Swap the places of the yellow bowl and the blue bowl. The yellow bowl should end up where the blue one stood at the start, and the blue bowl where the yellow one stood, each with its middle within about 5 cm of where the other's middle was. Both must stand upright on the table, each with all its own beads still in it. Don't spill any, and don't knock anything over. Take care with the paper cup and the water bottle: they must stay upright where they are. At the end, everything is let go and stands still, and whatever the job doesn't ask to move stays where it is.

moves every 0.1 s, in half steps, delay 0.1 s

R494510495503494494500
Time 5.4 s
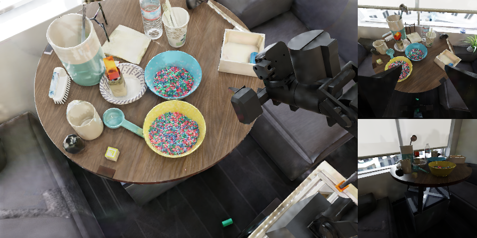C564 R535637338452564560577499563087

R489520491503488488500
R480536482506476478491
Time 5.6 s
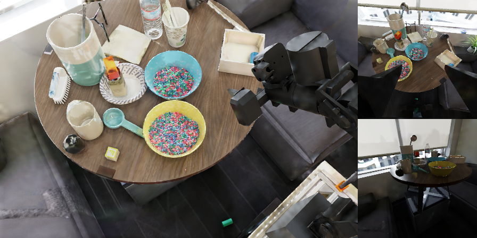C564 R533639337451565558574496567087

R474546477507468471491
R467558471509462465491
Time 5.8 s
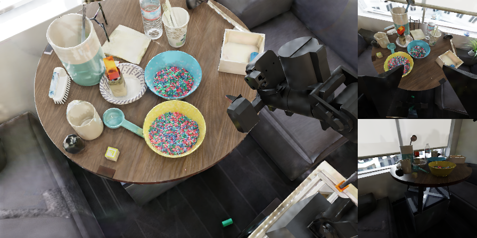C564 R530643334451569554565487575074

R465562468512460463495
R463566466512458461489
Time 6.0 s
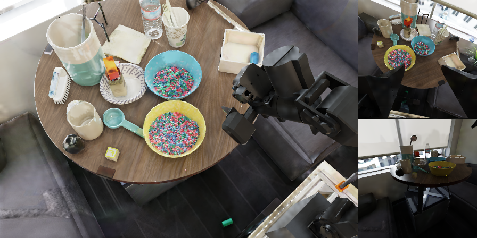C564 R527650331453573550552477582064

R465566468510458461500
R465564468510458461487
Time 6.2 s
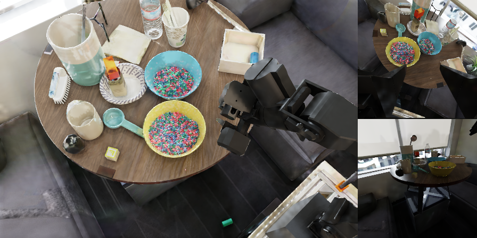C564 R523656327456577546535468588056

R463566468510458461500
R463564468512458461487
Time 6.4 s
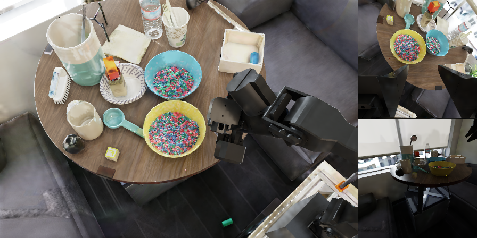C564 R519663324460582542517461591048

R465564468512458461500
R467564469512458461487
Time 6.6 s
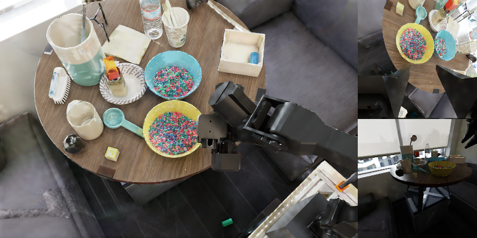C564 R515670320465585540497457590040

R465564468510458461500
R467556473509462465489
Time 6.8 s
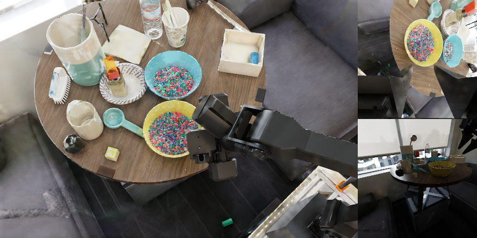C564 R512677317471588538478456587032

R470552475509464469500
R478536482506474478493
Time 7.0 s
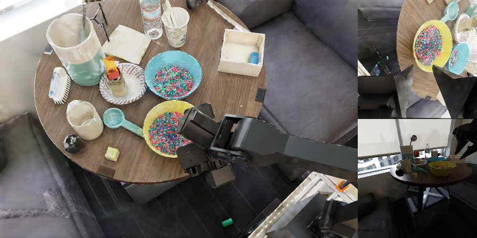C564 R509682314477590537462457582027

R485526488504482484500
R492512495503492492500
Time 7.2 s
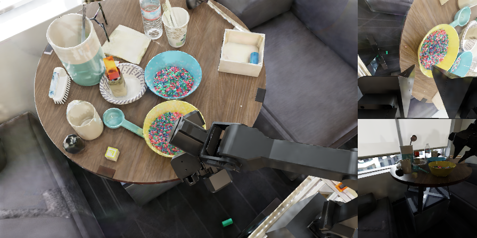C564 R507685312479591536454458578029

R498506500
hold
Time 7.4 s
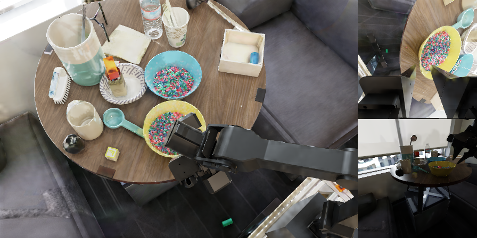C564 R507686312480591537452458577029

hold
hold
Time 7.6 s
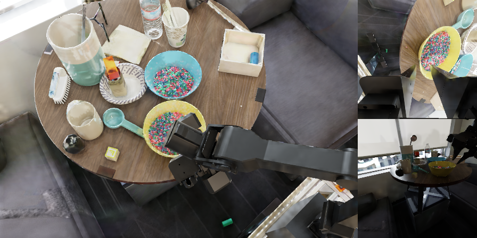C564 R507686312480591537452458577029

hold
R498512502
R495526506500500504500
R493542509
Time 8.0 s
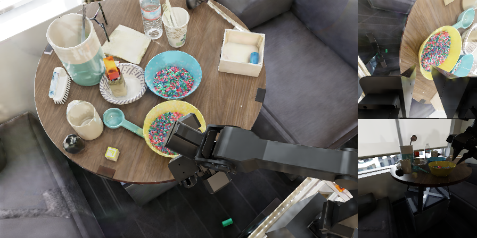C564 R507688313479591537453458577029

R493548511498500504500
R491546513
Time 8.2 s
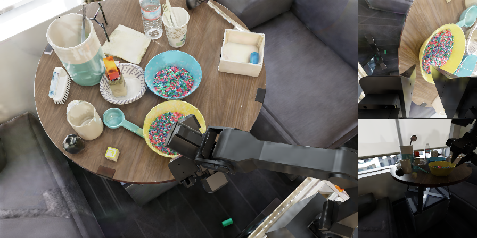C564 R506693314478590537454457578029

R491538513
R491528509
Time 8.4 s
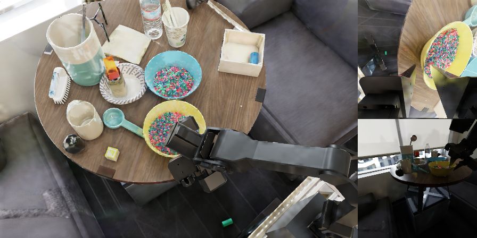C564 R505697315478591536454458578029

R495520508
R498508504500500500472
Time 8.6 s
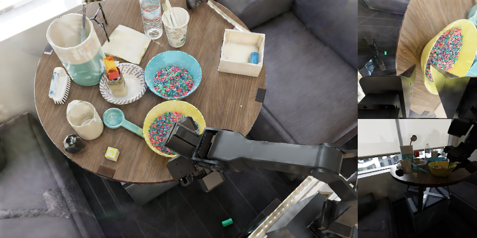C564 R504699316478591536454458578029

R500504502500500500472
R500502500500500500485
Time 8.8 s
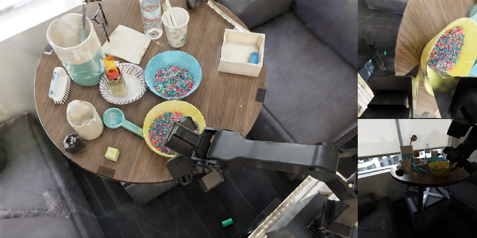C564 R504699316478591536454458578003

hold
hold
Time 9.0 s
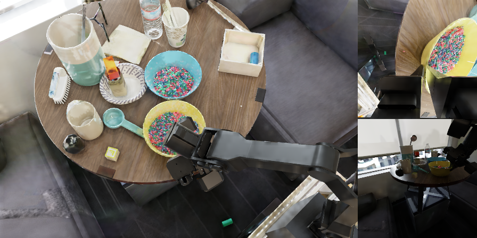C564 R504699316478591536454458578003

hold
R500492500502500502498
R500484500504500502498
R498468500508500505498
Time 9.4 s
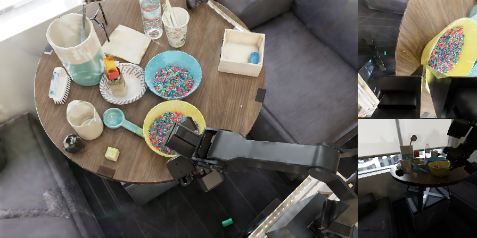C564 R505699316478591536454458578003

R498454502511502507498
R498456504511502509498
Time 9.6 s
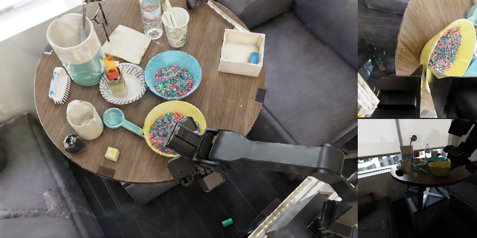C564 R505696316476589539454455576004

R498464504509500507497
R496480504506500505497
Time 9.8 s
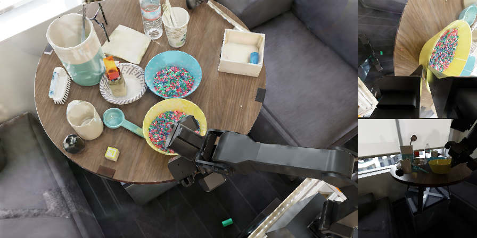C564 R505693316475587541455451575004

R496488504
R498492502
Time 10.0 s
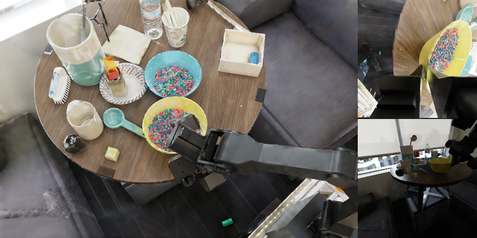C564 R505692316474587542455451575004

R498492502
R498492502
R498492502
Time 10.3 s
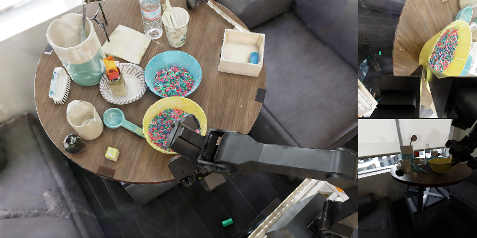C564 R505692316474587542456451575004

R498496502
hold
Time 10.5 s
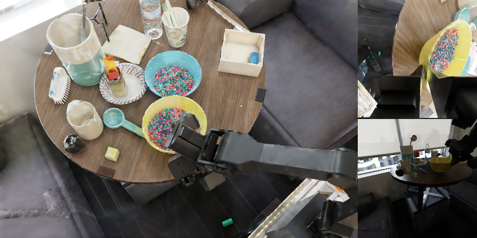C564 R504691316474587542456450575004

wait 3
R508498503
R518496504500502500497
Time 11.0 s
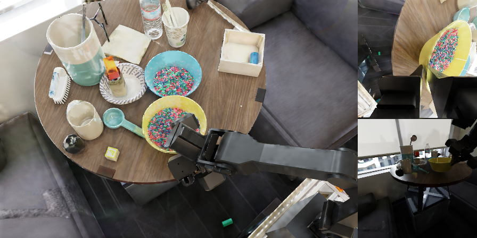C564 R505691316474587543456450575004

R537496508
R549494511500504500497
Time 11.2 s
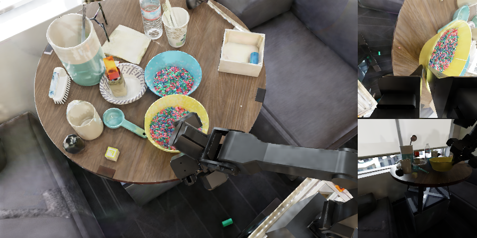C564 R508690317474586543457450575004

R568496519500506498497
R578494524500508500497
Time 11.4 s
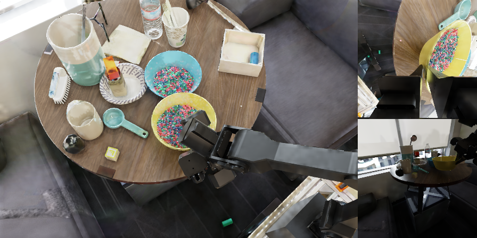C564 R514689319475586544458450576004

R581496532500508500497
R581498536500506500497
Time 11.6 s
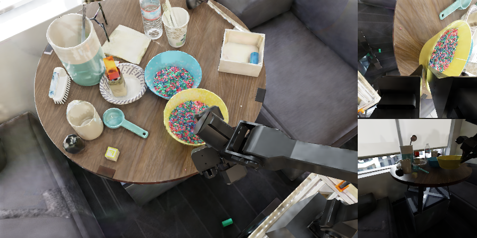C564 R523689322476586544461450577004

R574500543500506500497
R572502549500506500497
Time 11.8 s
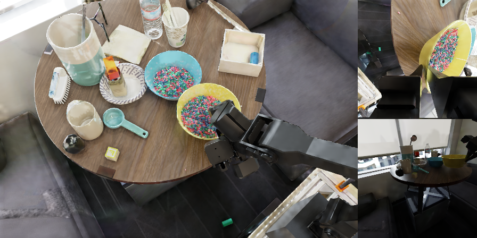C564 R530688326477586545462449578004

R563508554
R555514556500504500497
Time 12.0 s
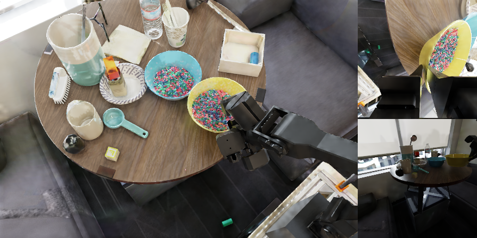C564 R537689332478586545464449578004

R538530540
R524544524
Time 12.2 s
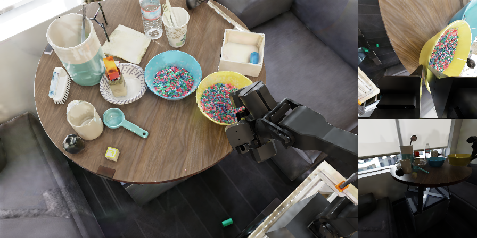C564 R542691337478586546465449579004

R509544509
R502536502
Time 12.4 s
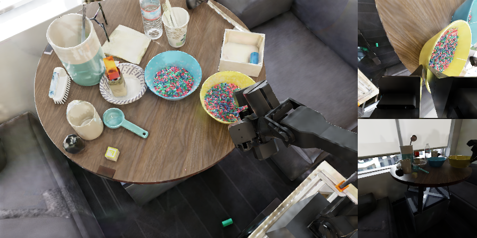C564 R543696338478586546465449579004

R500526500
R500518498
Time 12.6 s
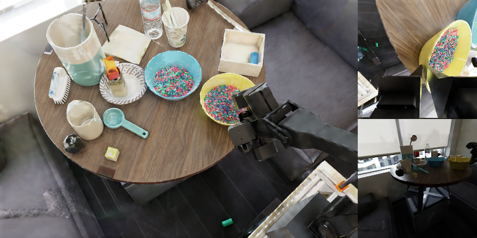C564 R543698338478586546465449579004

R500508500
R500504500
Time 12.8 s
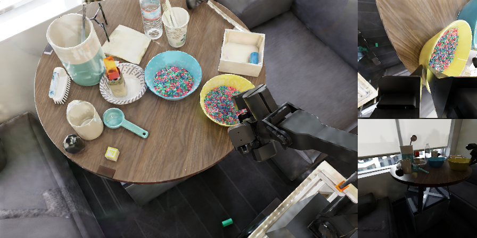C564 R543699338478586546465449578004

R500504498
hold
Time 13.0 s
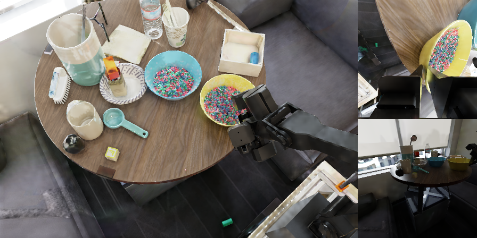C564 R543699338478586546465449579004

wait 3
R500502500500500500526
R500500500500502500526
R500500500500502500522
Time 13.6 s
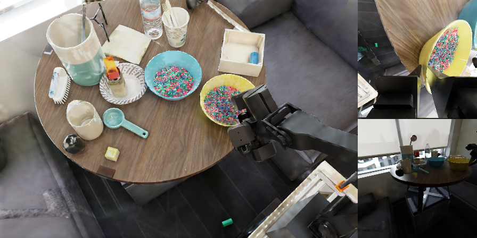C564 R543699338477586547465448578029

hold
hold
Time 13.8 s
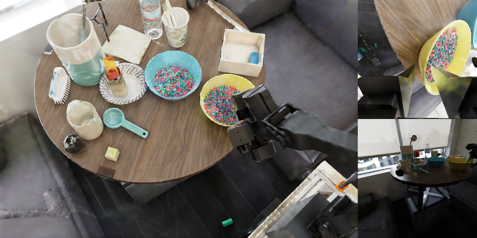C564 R543699338478586547466448578030

hold
hold
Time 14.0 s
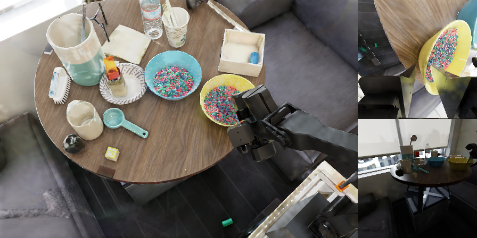C564 R543699338478586547466449579030

hold
R505488492
R508474485
R513448473
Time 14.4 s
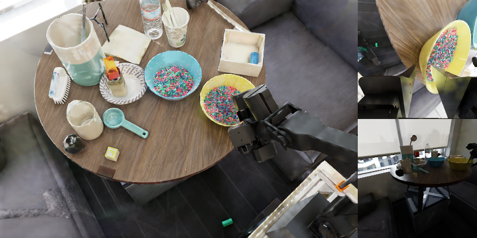C564 R544697336478586546465449579030

R516432463
R482432480498504500500
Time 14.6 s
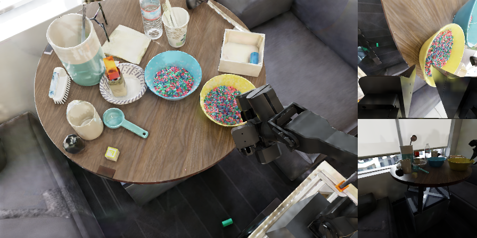C564 R545690333478586546465449579030

R448442499496510498500
R417466526496514498500
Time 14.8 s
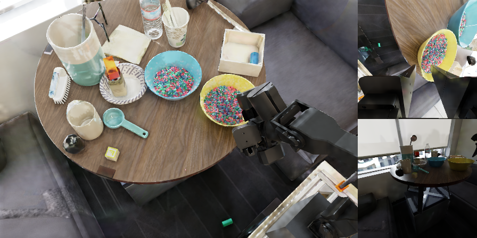C564 R540684333480587546467450580030

R406490539494516497500
R401502547494516497500
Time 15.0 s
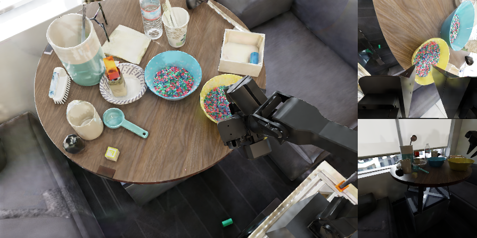C564 R531683336484588545471452583030

R401502549494516497500
R401506549494514497500
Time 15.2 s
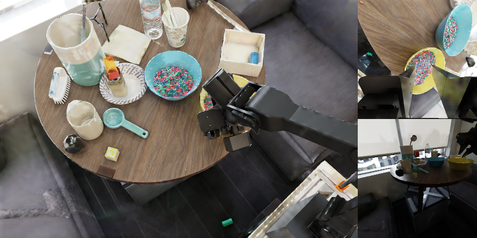C564 R521684342487589544475454585030

R401506547496514498500
R409504543496514498500
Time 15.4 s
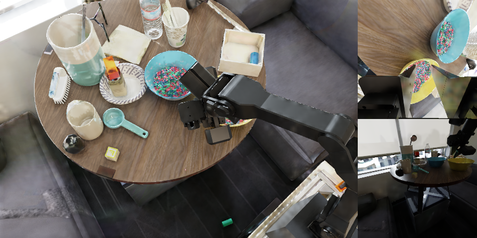C564 R511685346490590543479456587030

R418504538496512498500
R443504529496510498500
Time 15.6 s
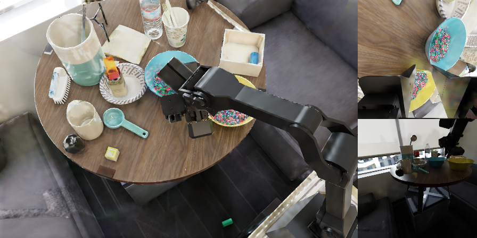C564 R503686350493591542482458589030

R460502520498508498500
R479500508
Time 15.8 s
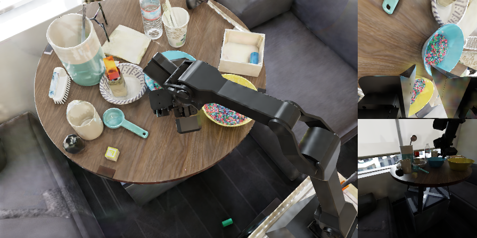C564 R498686353495591541484459590030

R494500503
hold
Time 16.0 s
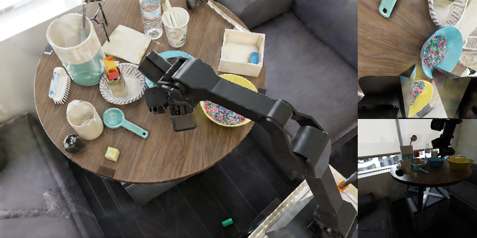C564 R498686353496591541485459590030

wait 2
R499514506500498502500
R498526516502498504500
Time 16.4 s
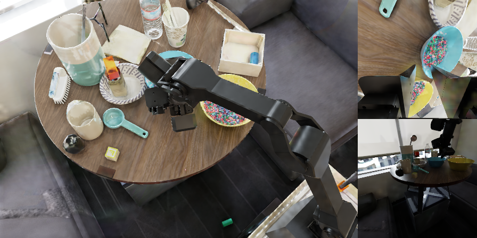C564 R498687353495591541485458590030

R496542522501498506500
R495548526
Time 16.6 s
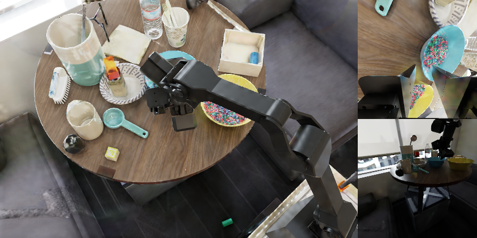C564 R497691355493590542485457589030

R496546522
R494540520
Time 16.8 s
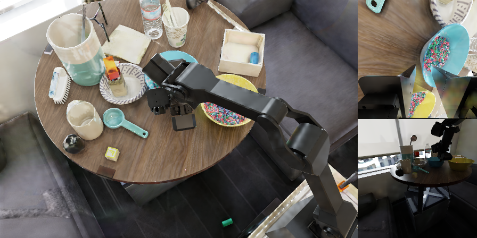C564 R497696358493591542486458589030

R495530514
R497522512
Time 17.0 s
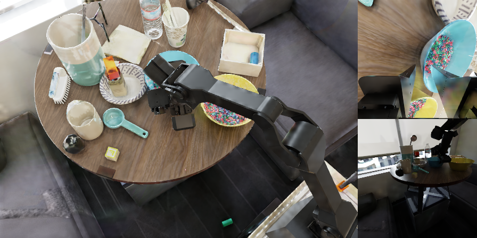C564 R497699359493591542485458589030

R497510506500500502471
R500502502500500502471
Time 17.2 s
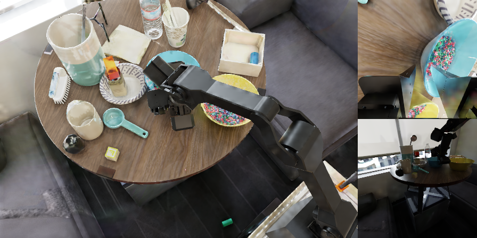C564 R496701360492591542486458589016

R500502500500500500485
hold
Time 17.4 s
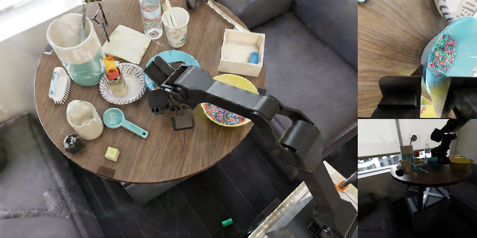C564 R497701360492591541486458590003

hold
hold
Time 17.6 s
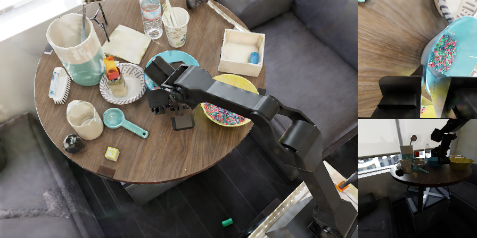C564 R497701360492591541486458590003

R500490500
R500484500
R498468502504500502498
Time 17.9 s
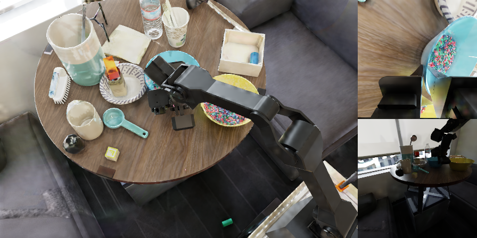C564 R497700360493591541485458590003

R498456502
R498456502
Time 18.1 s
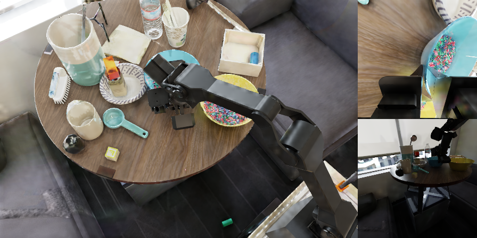C564 R496696360492590542486457589003

R498464502504500500498
R500482500
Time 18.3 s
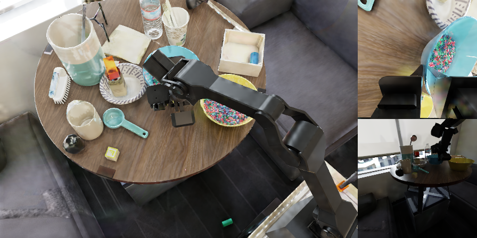C564 R496693360492590542486457589003

R500492502
hold
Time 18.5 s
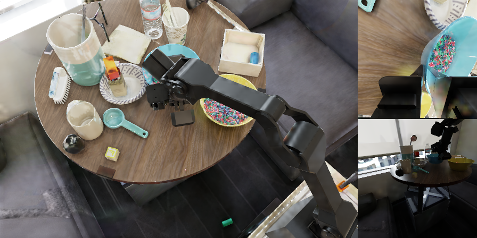C564 R496693360492590543485456589003

R498496500
R498496500
hold
R501494490502496502498
R504492478502492502498
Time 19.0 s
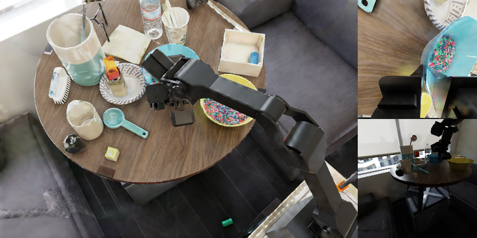C564 R497692359492590544485456588003

R506492454500482500498
R508490438500474500498
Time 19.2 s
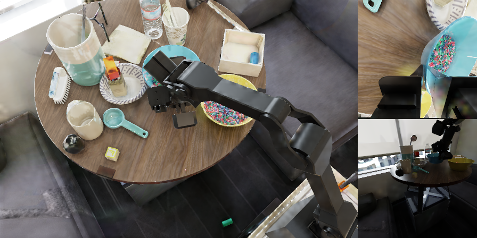C564 R497691356489589543481455587003

R512492419500468500498
R515492407500464500498
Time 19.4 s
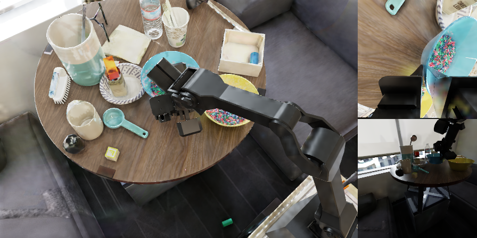C564 R498690348484589542471455585003

R518496403500464500498
R519500405500466502498
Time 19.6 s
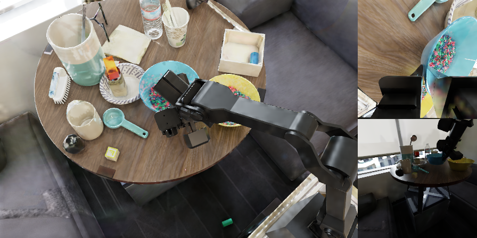C564 R500690338479590539460456580003

R523502410500470502498
R527506410500472500498
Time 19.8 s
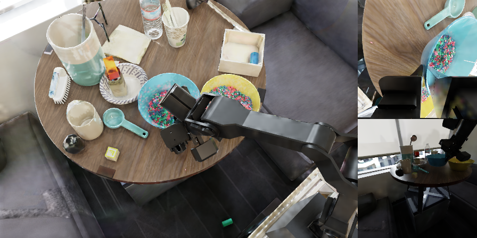C564 R502690328474589537452455576003

R523524428500478500498
R518540443500482500498
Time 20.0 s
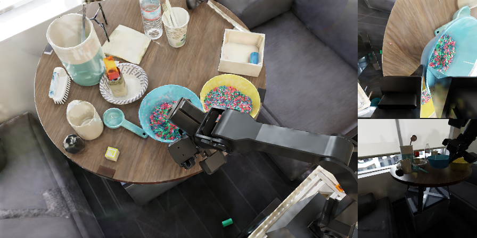C564 R505691320471589534446455571003

R509544473500492500498
R503540490
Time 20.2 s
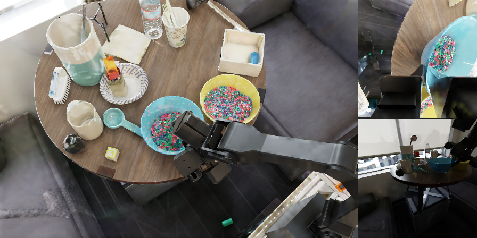C564 R506696316470590533443455569003

R498528500
R500522500
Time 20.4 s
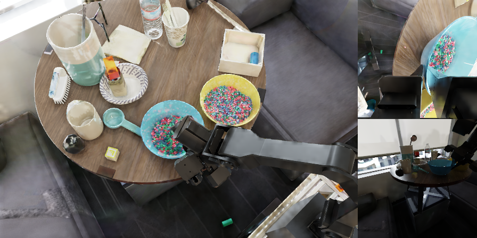C564 R506699316470589533443455569003

R500510500
hold
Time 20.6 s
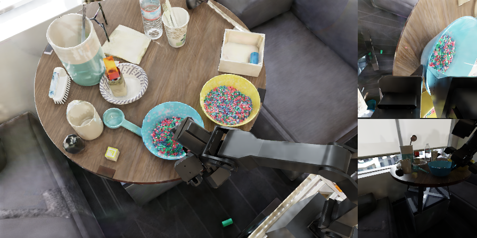C564 R506700316470589533443455569003

hold
hold
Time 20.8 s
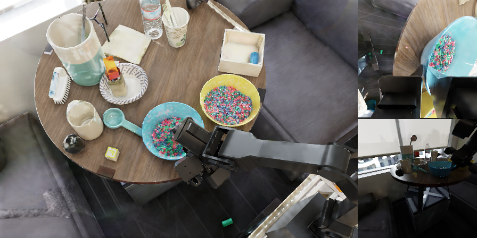C564 R506700316470589533443455569003

R500500500500500500528
R500500500500500500528
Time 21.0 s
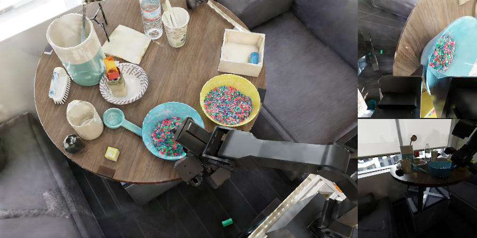C564 R506700316470589533443455569008

R500500500500500500522
hold
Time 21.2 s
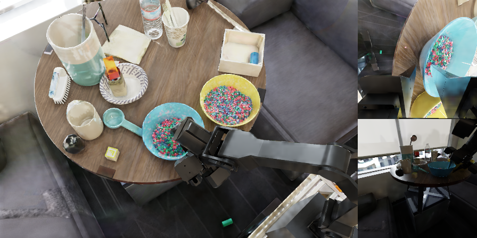C564 R506700317469589534443454569032

hold
hold
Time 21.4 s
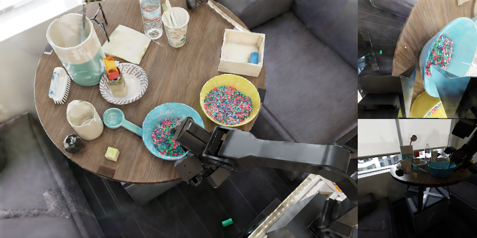C564 R506700317469589534443454569029

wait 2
R505486494
R511474489
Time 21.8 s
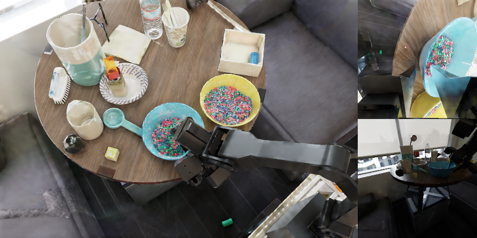C564 R506699316470589534443455569029

R520452480
R527436474
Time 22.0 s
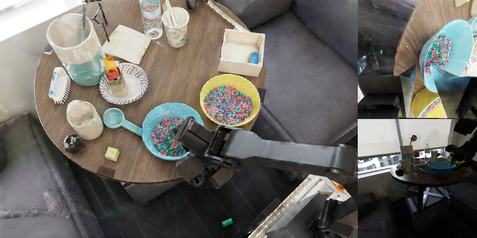C564 R508695315470589534443455569029

R547434489498498500500
R566444506498496500500
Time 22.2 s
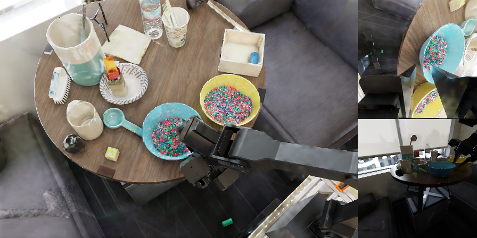C564 R511687313469589534444454569029

R581468530500492498500
R588488545500490496500
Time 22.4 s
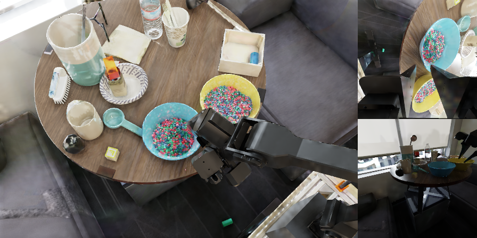C564 R519683315469589533442455568029

R591504555498490496500
R589508557498490496500
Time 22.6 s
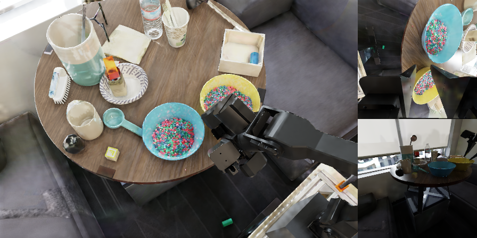C564 R529683321469590532439456566029

R589512559500490498500
R589510557500490498500
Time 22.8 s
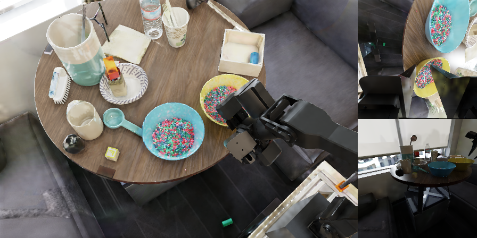C564 R538684327469590530437456564029

R579510552500492498500
R570508547498492498500
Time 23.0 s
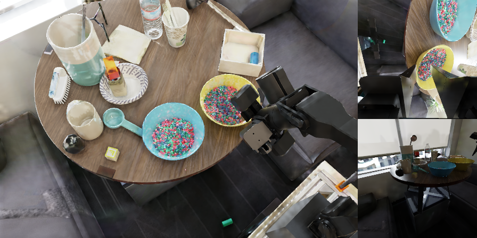C564 R546685333468590530434457562029

R549508533498494498500
R534504521
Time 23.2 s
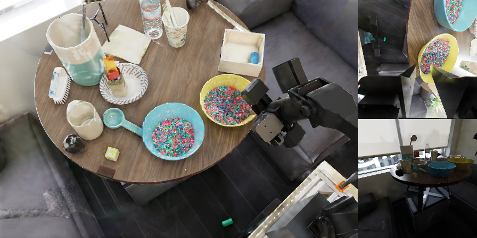C564 R552686337468590529433457561029

R513502509
R504502502
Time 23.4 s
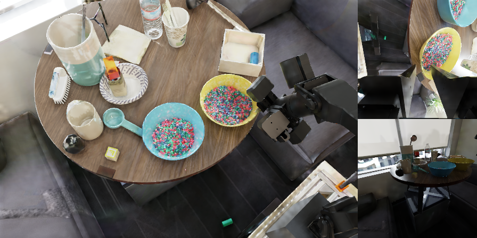C564 R554686338468590529433457561029

hold
hold
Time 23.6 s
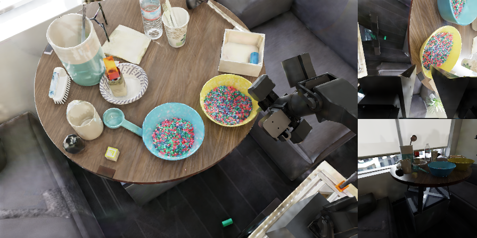C564 R554686338468590528433457561029

hold
R495512506498498500500
R493526511496498502500
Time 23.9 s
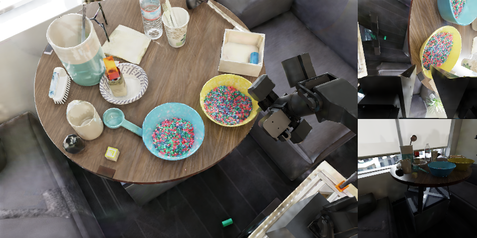C564 R554687338468591528433458561029

R486540515494498503500
R482548516493498505500
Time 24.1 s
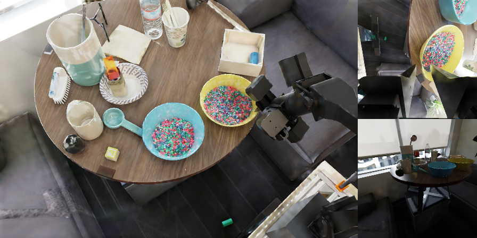C564 R553690340467591526433458561029

R483546514
R485540511
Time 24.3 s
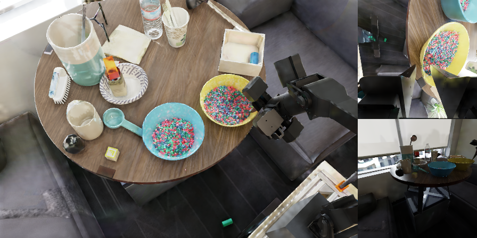C564 R551695341465591524433458561029

R489528507
R491522505
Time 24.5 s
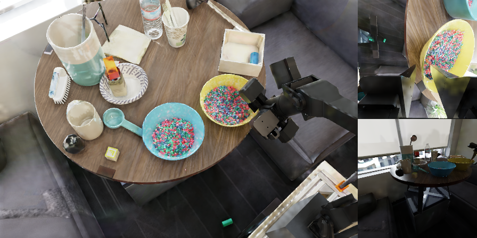C564 R550698342465591524433458561029

R496512502498500500471
R498504500498500500471
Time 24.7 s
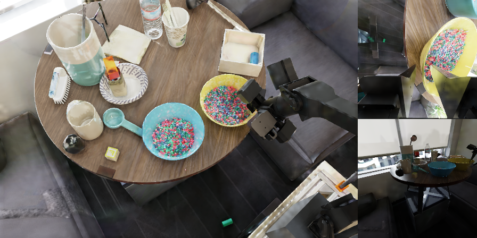C564 R549700342465591524433458561015

R500500500500500500485
hold
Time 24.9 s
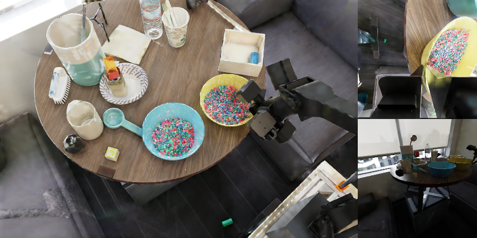C564 R549700342465591523433459562003

hold
hold
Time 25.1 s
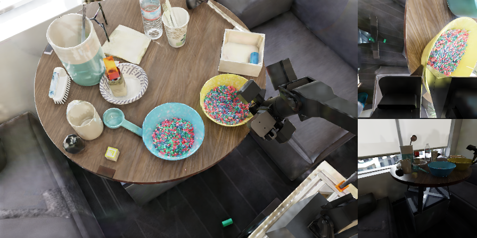C564 R549700342465591523433459562003

R498492500
R498484500504502502498
R498468502507502507498
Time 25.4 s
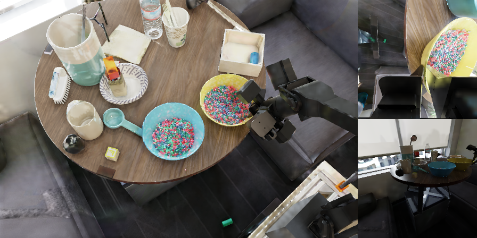C564 R549699342465591524433458562003

R500458502509500511498
R498460502509500511497
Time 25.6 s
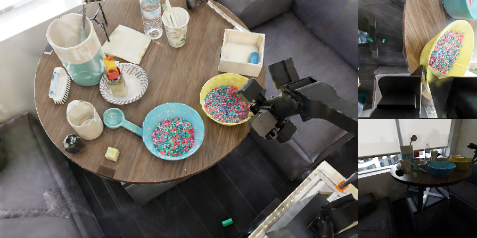C564 R549696342463589526435455561004

R498466502507500509497
R498482502
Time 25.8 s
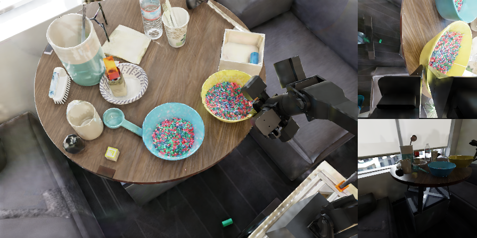C564 R549693342461588528436452560004

R498490504
R498494502
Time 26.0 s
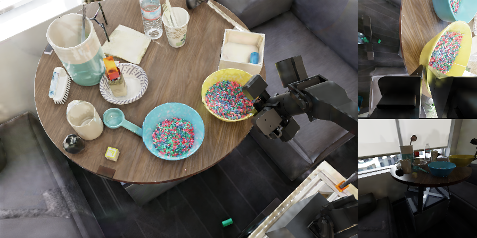C564 R549692342460587528437452560004

R498494502
R498494502
R498496502
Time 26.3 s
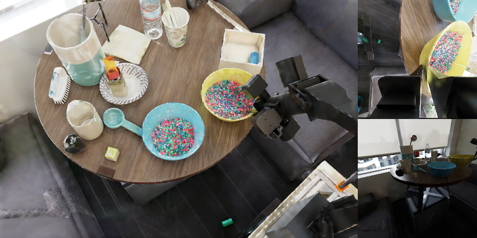C564 R549692342460587529437451560004

hold
hold
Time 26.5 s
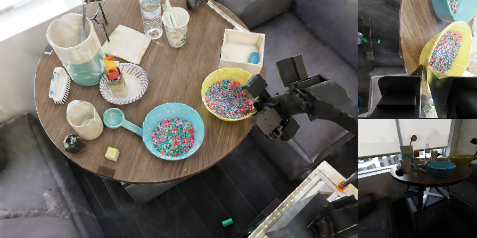C564 R549691342460587529437451560004

hold
R491498507
R483496514
R468494523
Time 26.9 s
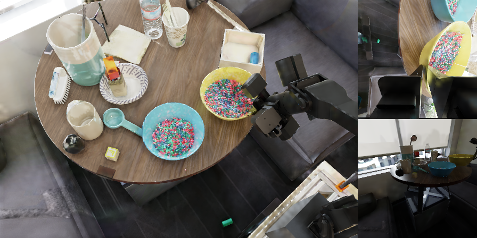C564 R547691344459587529437451559004

R457492532
R442490540
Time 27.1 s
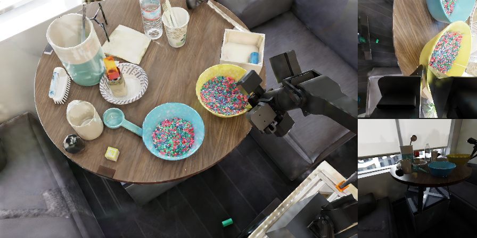C564 R543690347460587529437451559004

R431490547
R425492549
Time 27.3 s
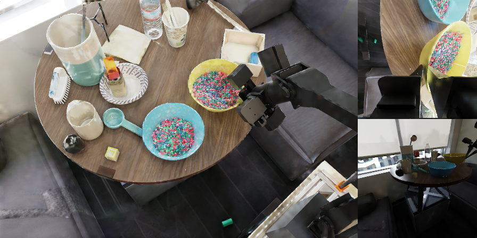C564 R536689351460587529436451559004

R421494548
R419498542
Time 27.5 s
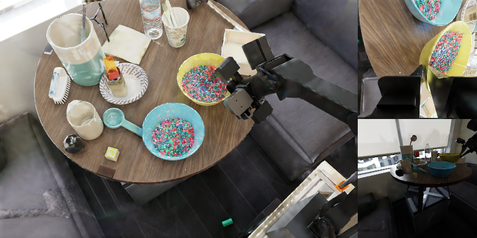C564 R529689356460587529436451560004

R418498540
R420506534
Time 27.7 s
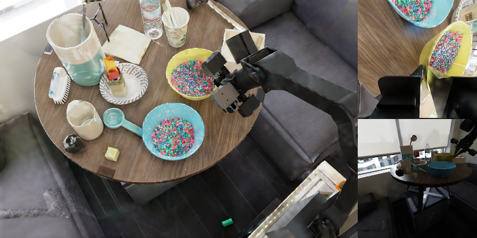C564 R520689360460587528436451560004

R423512531
R446530521
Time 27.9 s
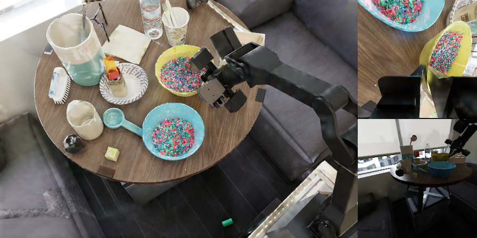C564 R512690364460587529436451560004

R465542513
R487544507
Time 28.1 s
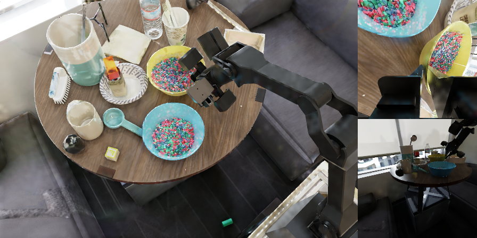C564 R508695365460587528436451559004

R498534504
R500522500
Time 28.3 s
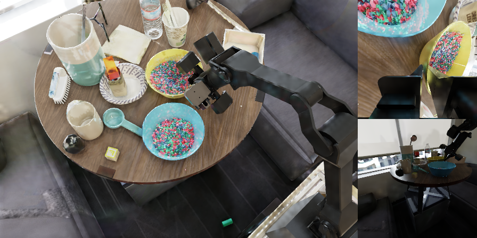C564 R508698365460587528436452560004

R500516500
R500510500
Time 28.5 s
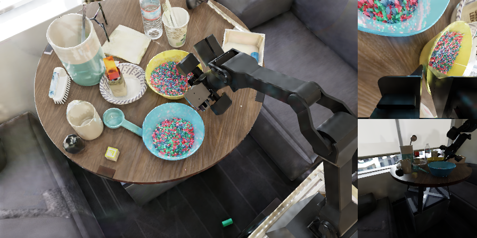C564 R508699365460587529436451559004

R502506500
R504504500
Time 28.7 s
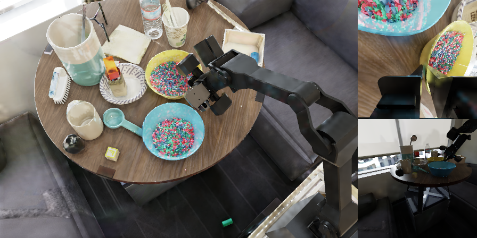C564 R508700365460587529436451559004

R502504500
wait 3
R502502500500500500527
R500502500500500500527
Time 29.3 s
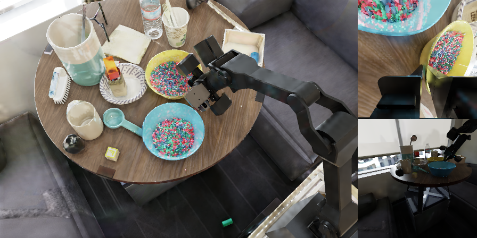C564 R508700365460587529436451559008

R502502500500500498522
R502504498
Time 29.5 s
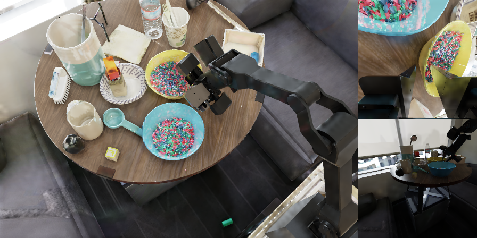C564 R508699365460587529436450559032

hold
hold
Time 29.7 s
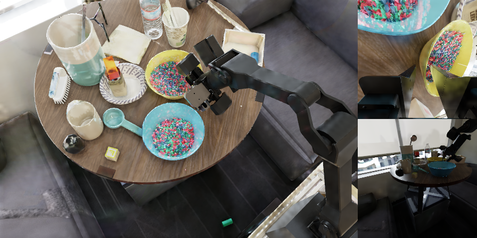C564 R508700365460587529436451559029

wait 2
R507488495
R513474491
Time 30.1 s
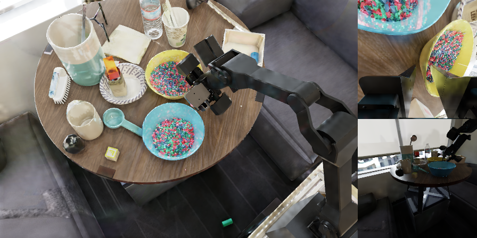C564 R508699365460587529436451559029

R524452482
R530436477
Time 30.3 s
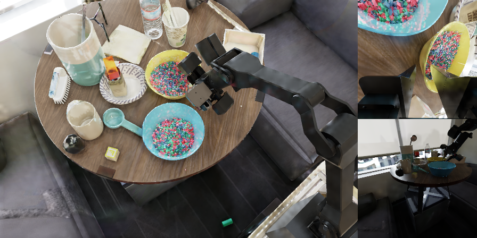C564 R510695364460587529436451560029

R530416479500500502525
R524406482500500500525
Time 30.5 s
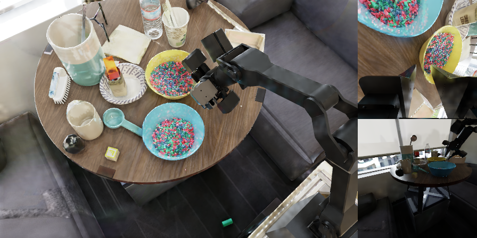C564 R513687362460587529437451560041

R517406488500500500536
R513412489500500500520
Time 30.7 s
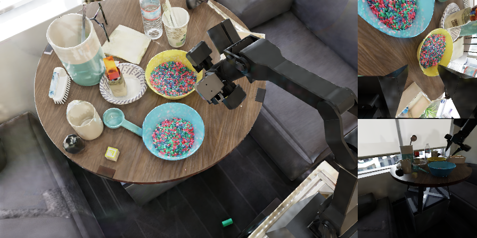C564 R515677360460587529437451560065

R511438493500500500521
R509458495500500500506
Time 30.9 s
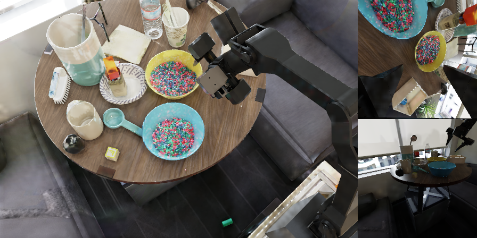C564 R516670360460587529437451560081

R502482496500500500505
R500494498
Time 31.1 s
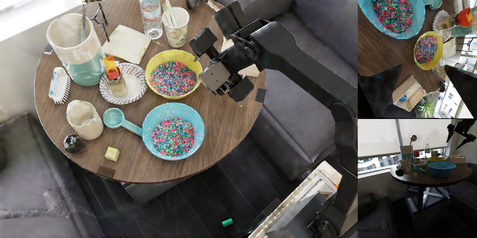C564 R516668359460587529437451560086

hold
hold
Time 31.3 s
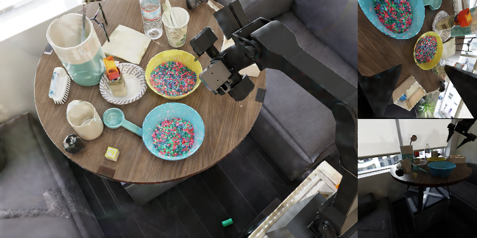C564 R516668359460587529437451560086

hold
hold
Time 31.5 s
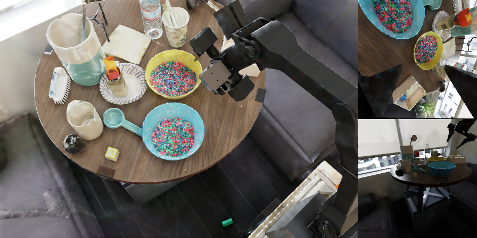C564 R516668359460587529437451560086

hold
hold
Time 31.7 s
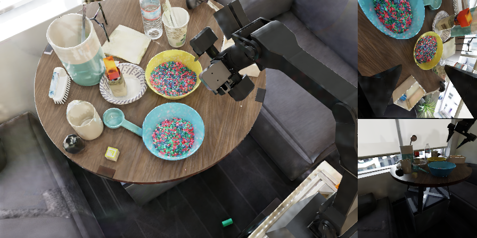C564 R516668359460587529437451560086

hold
hold
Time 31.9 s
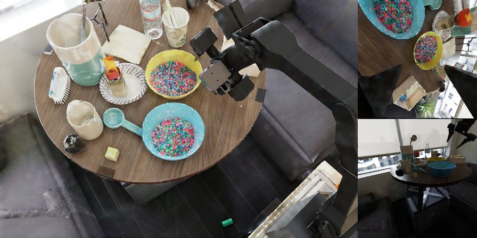C564 R516668359460587529437451560086

hold
hold
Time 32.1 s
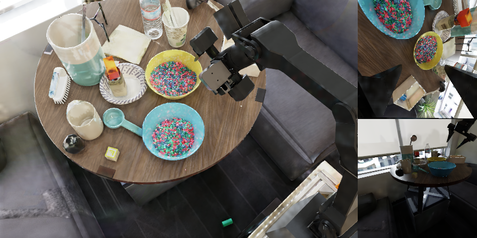C564 R516668359460587529437451560086

hold
hold
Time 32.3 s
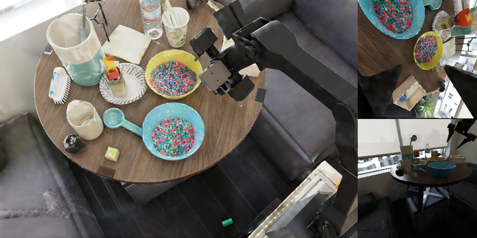C564 R516668359460587529437451560086

done
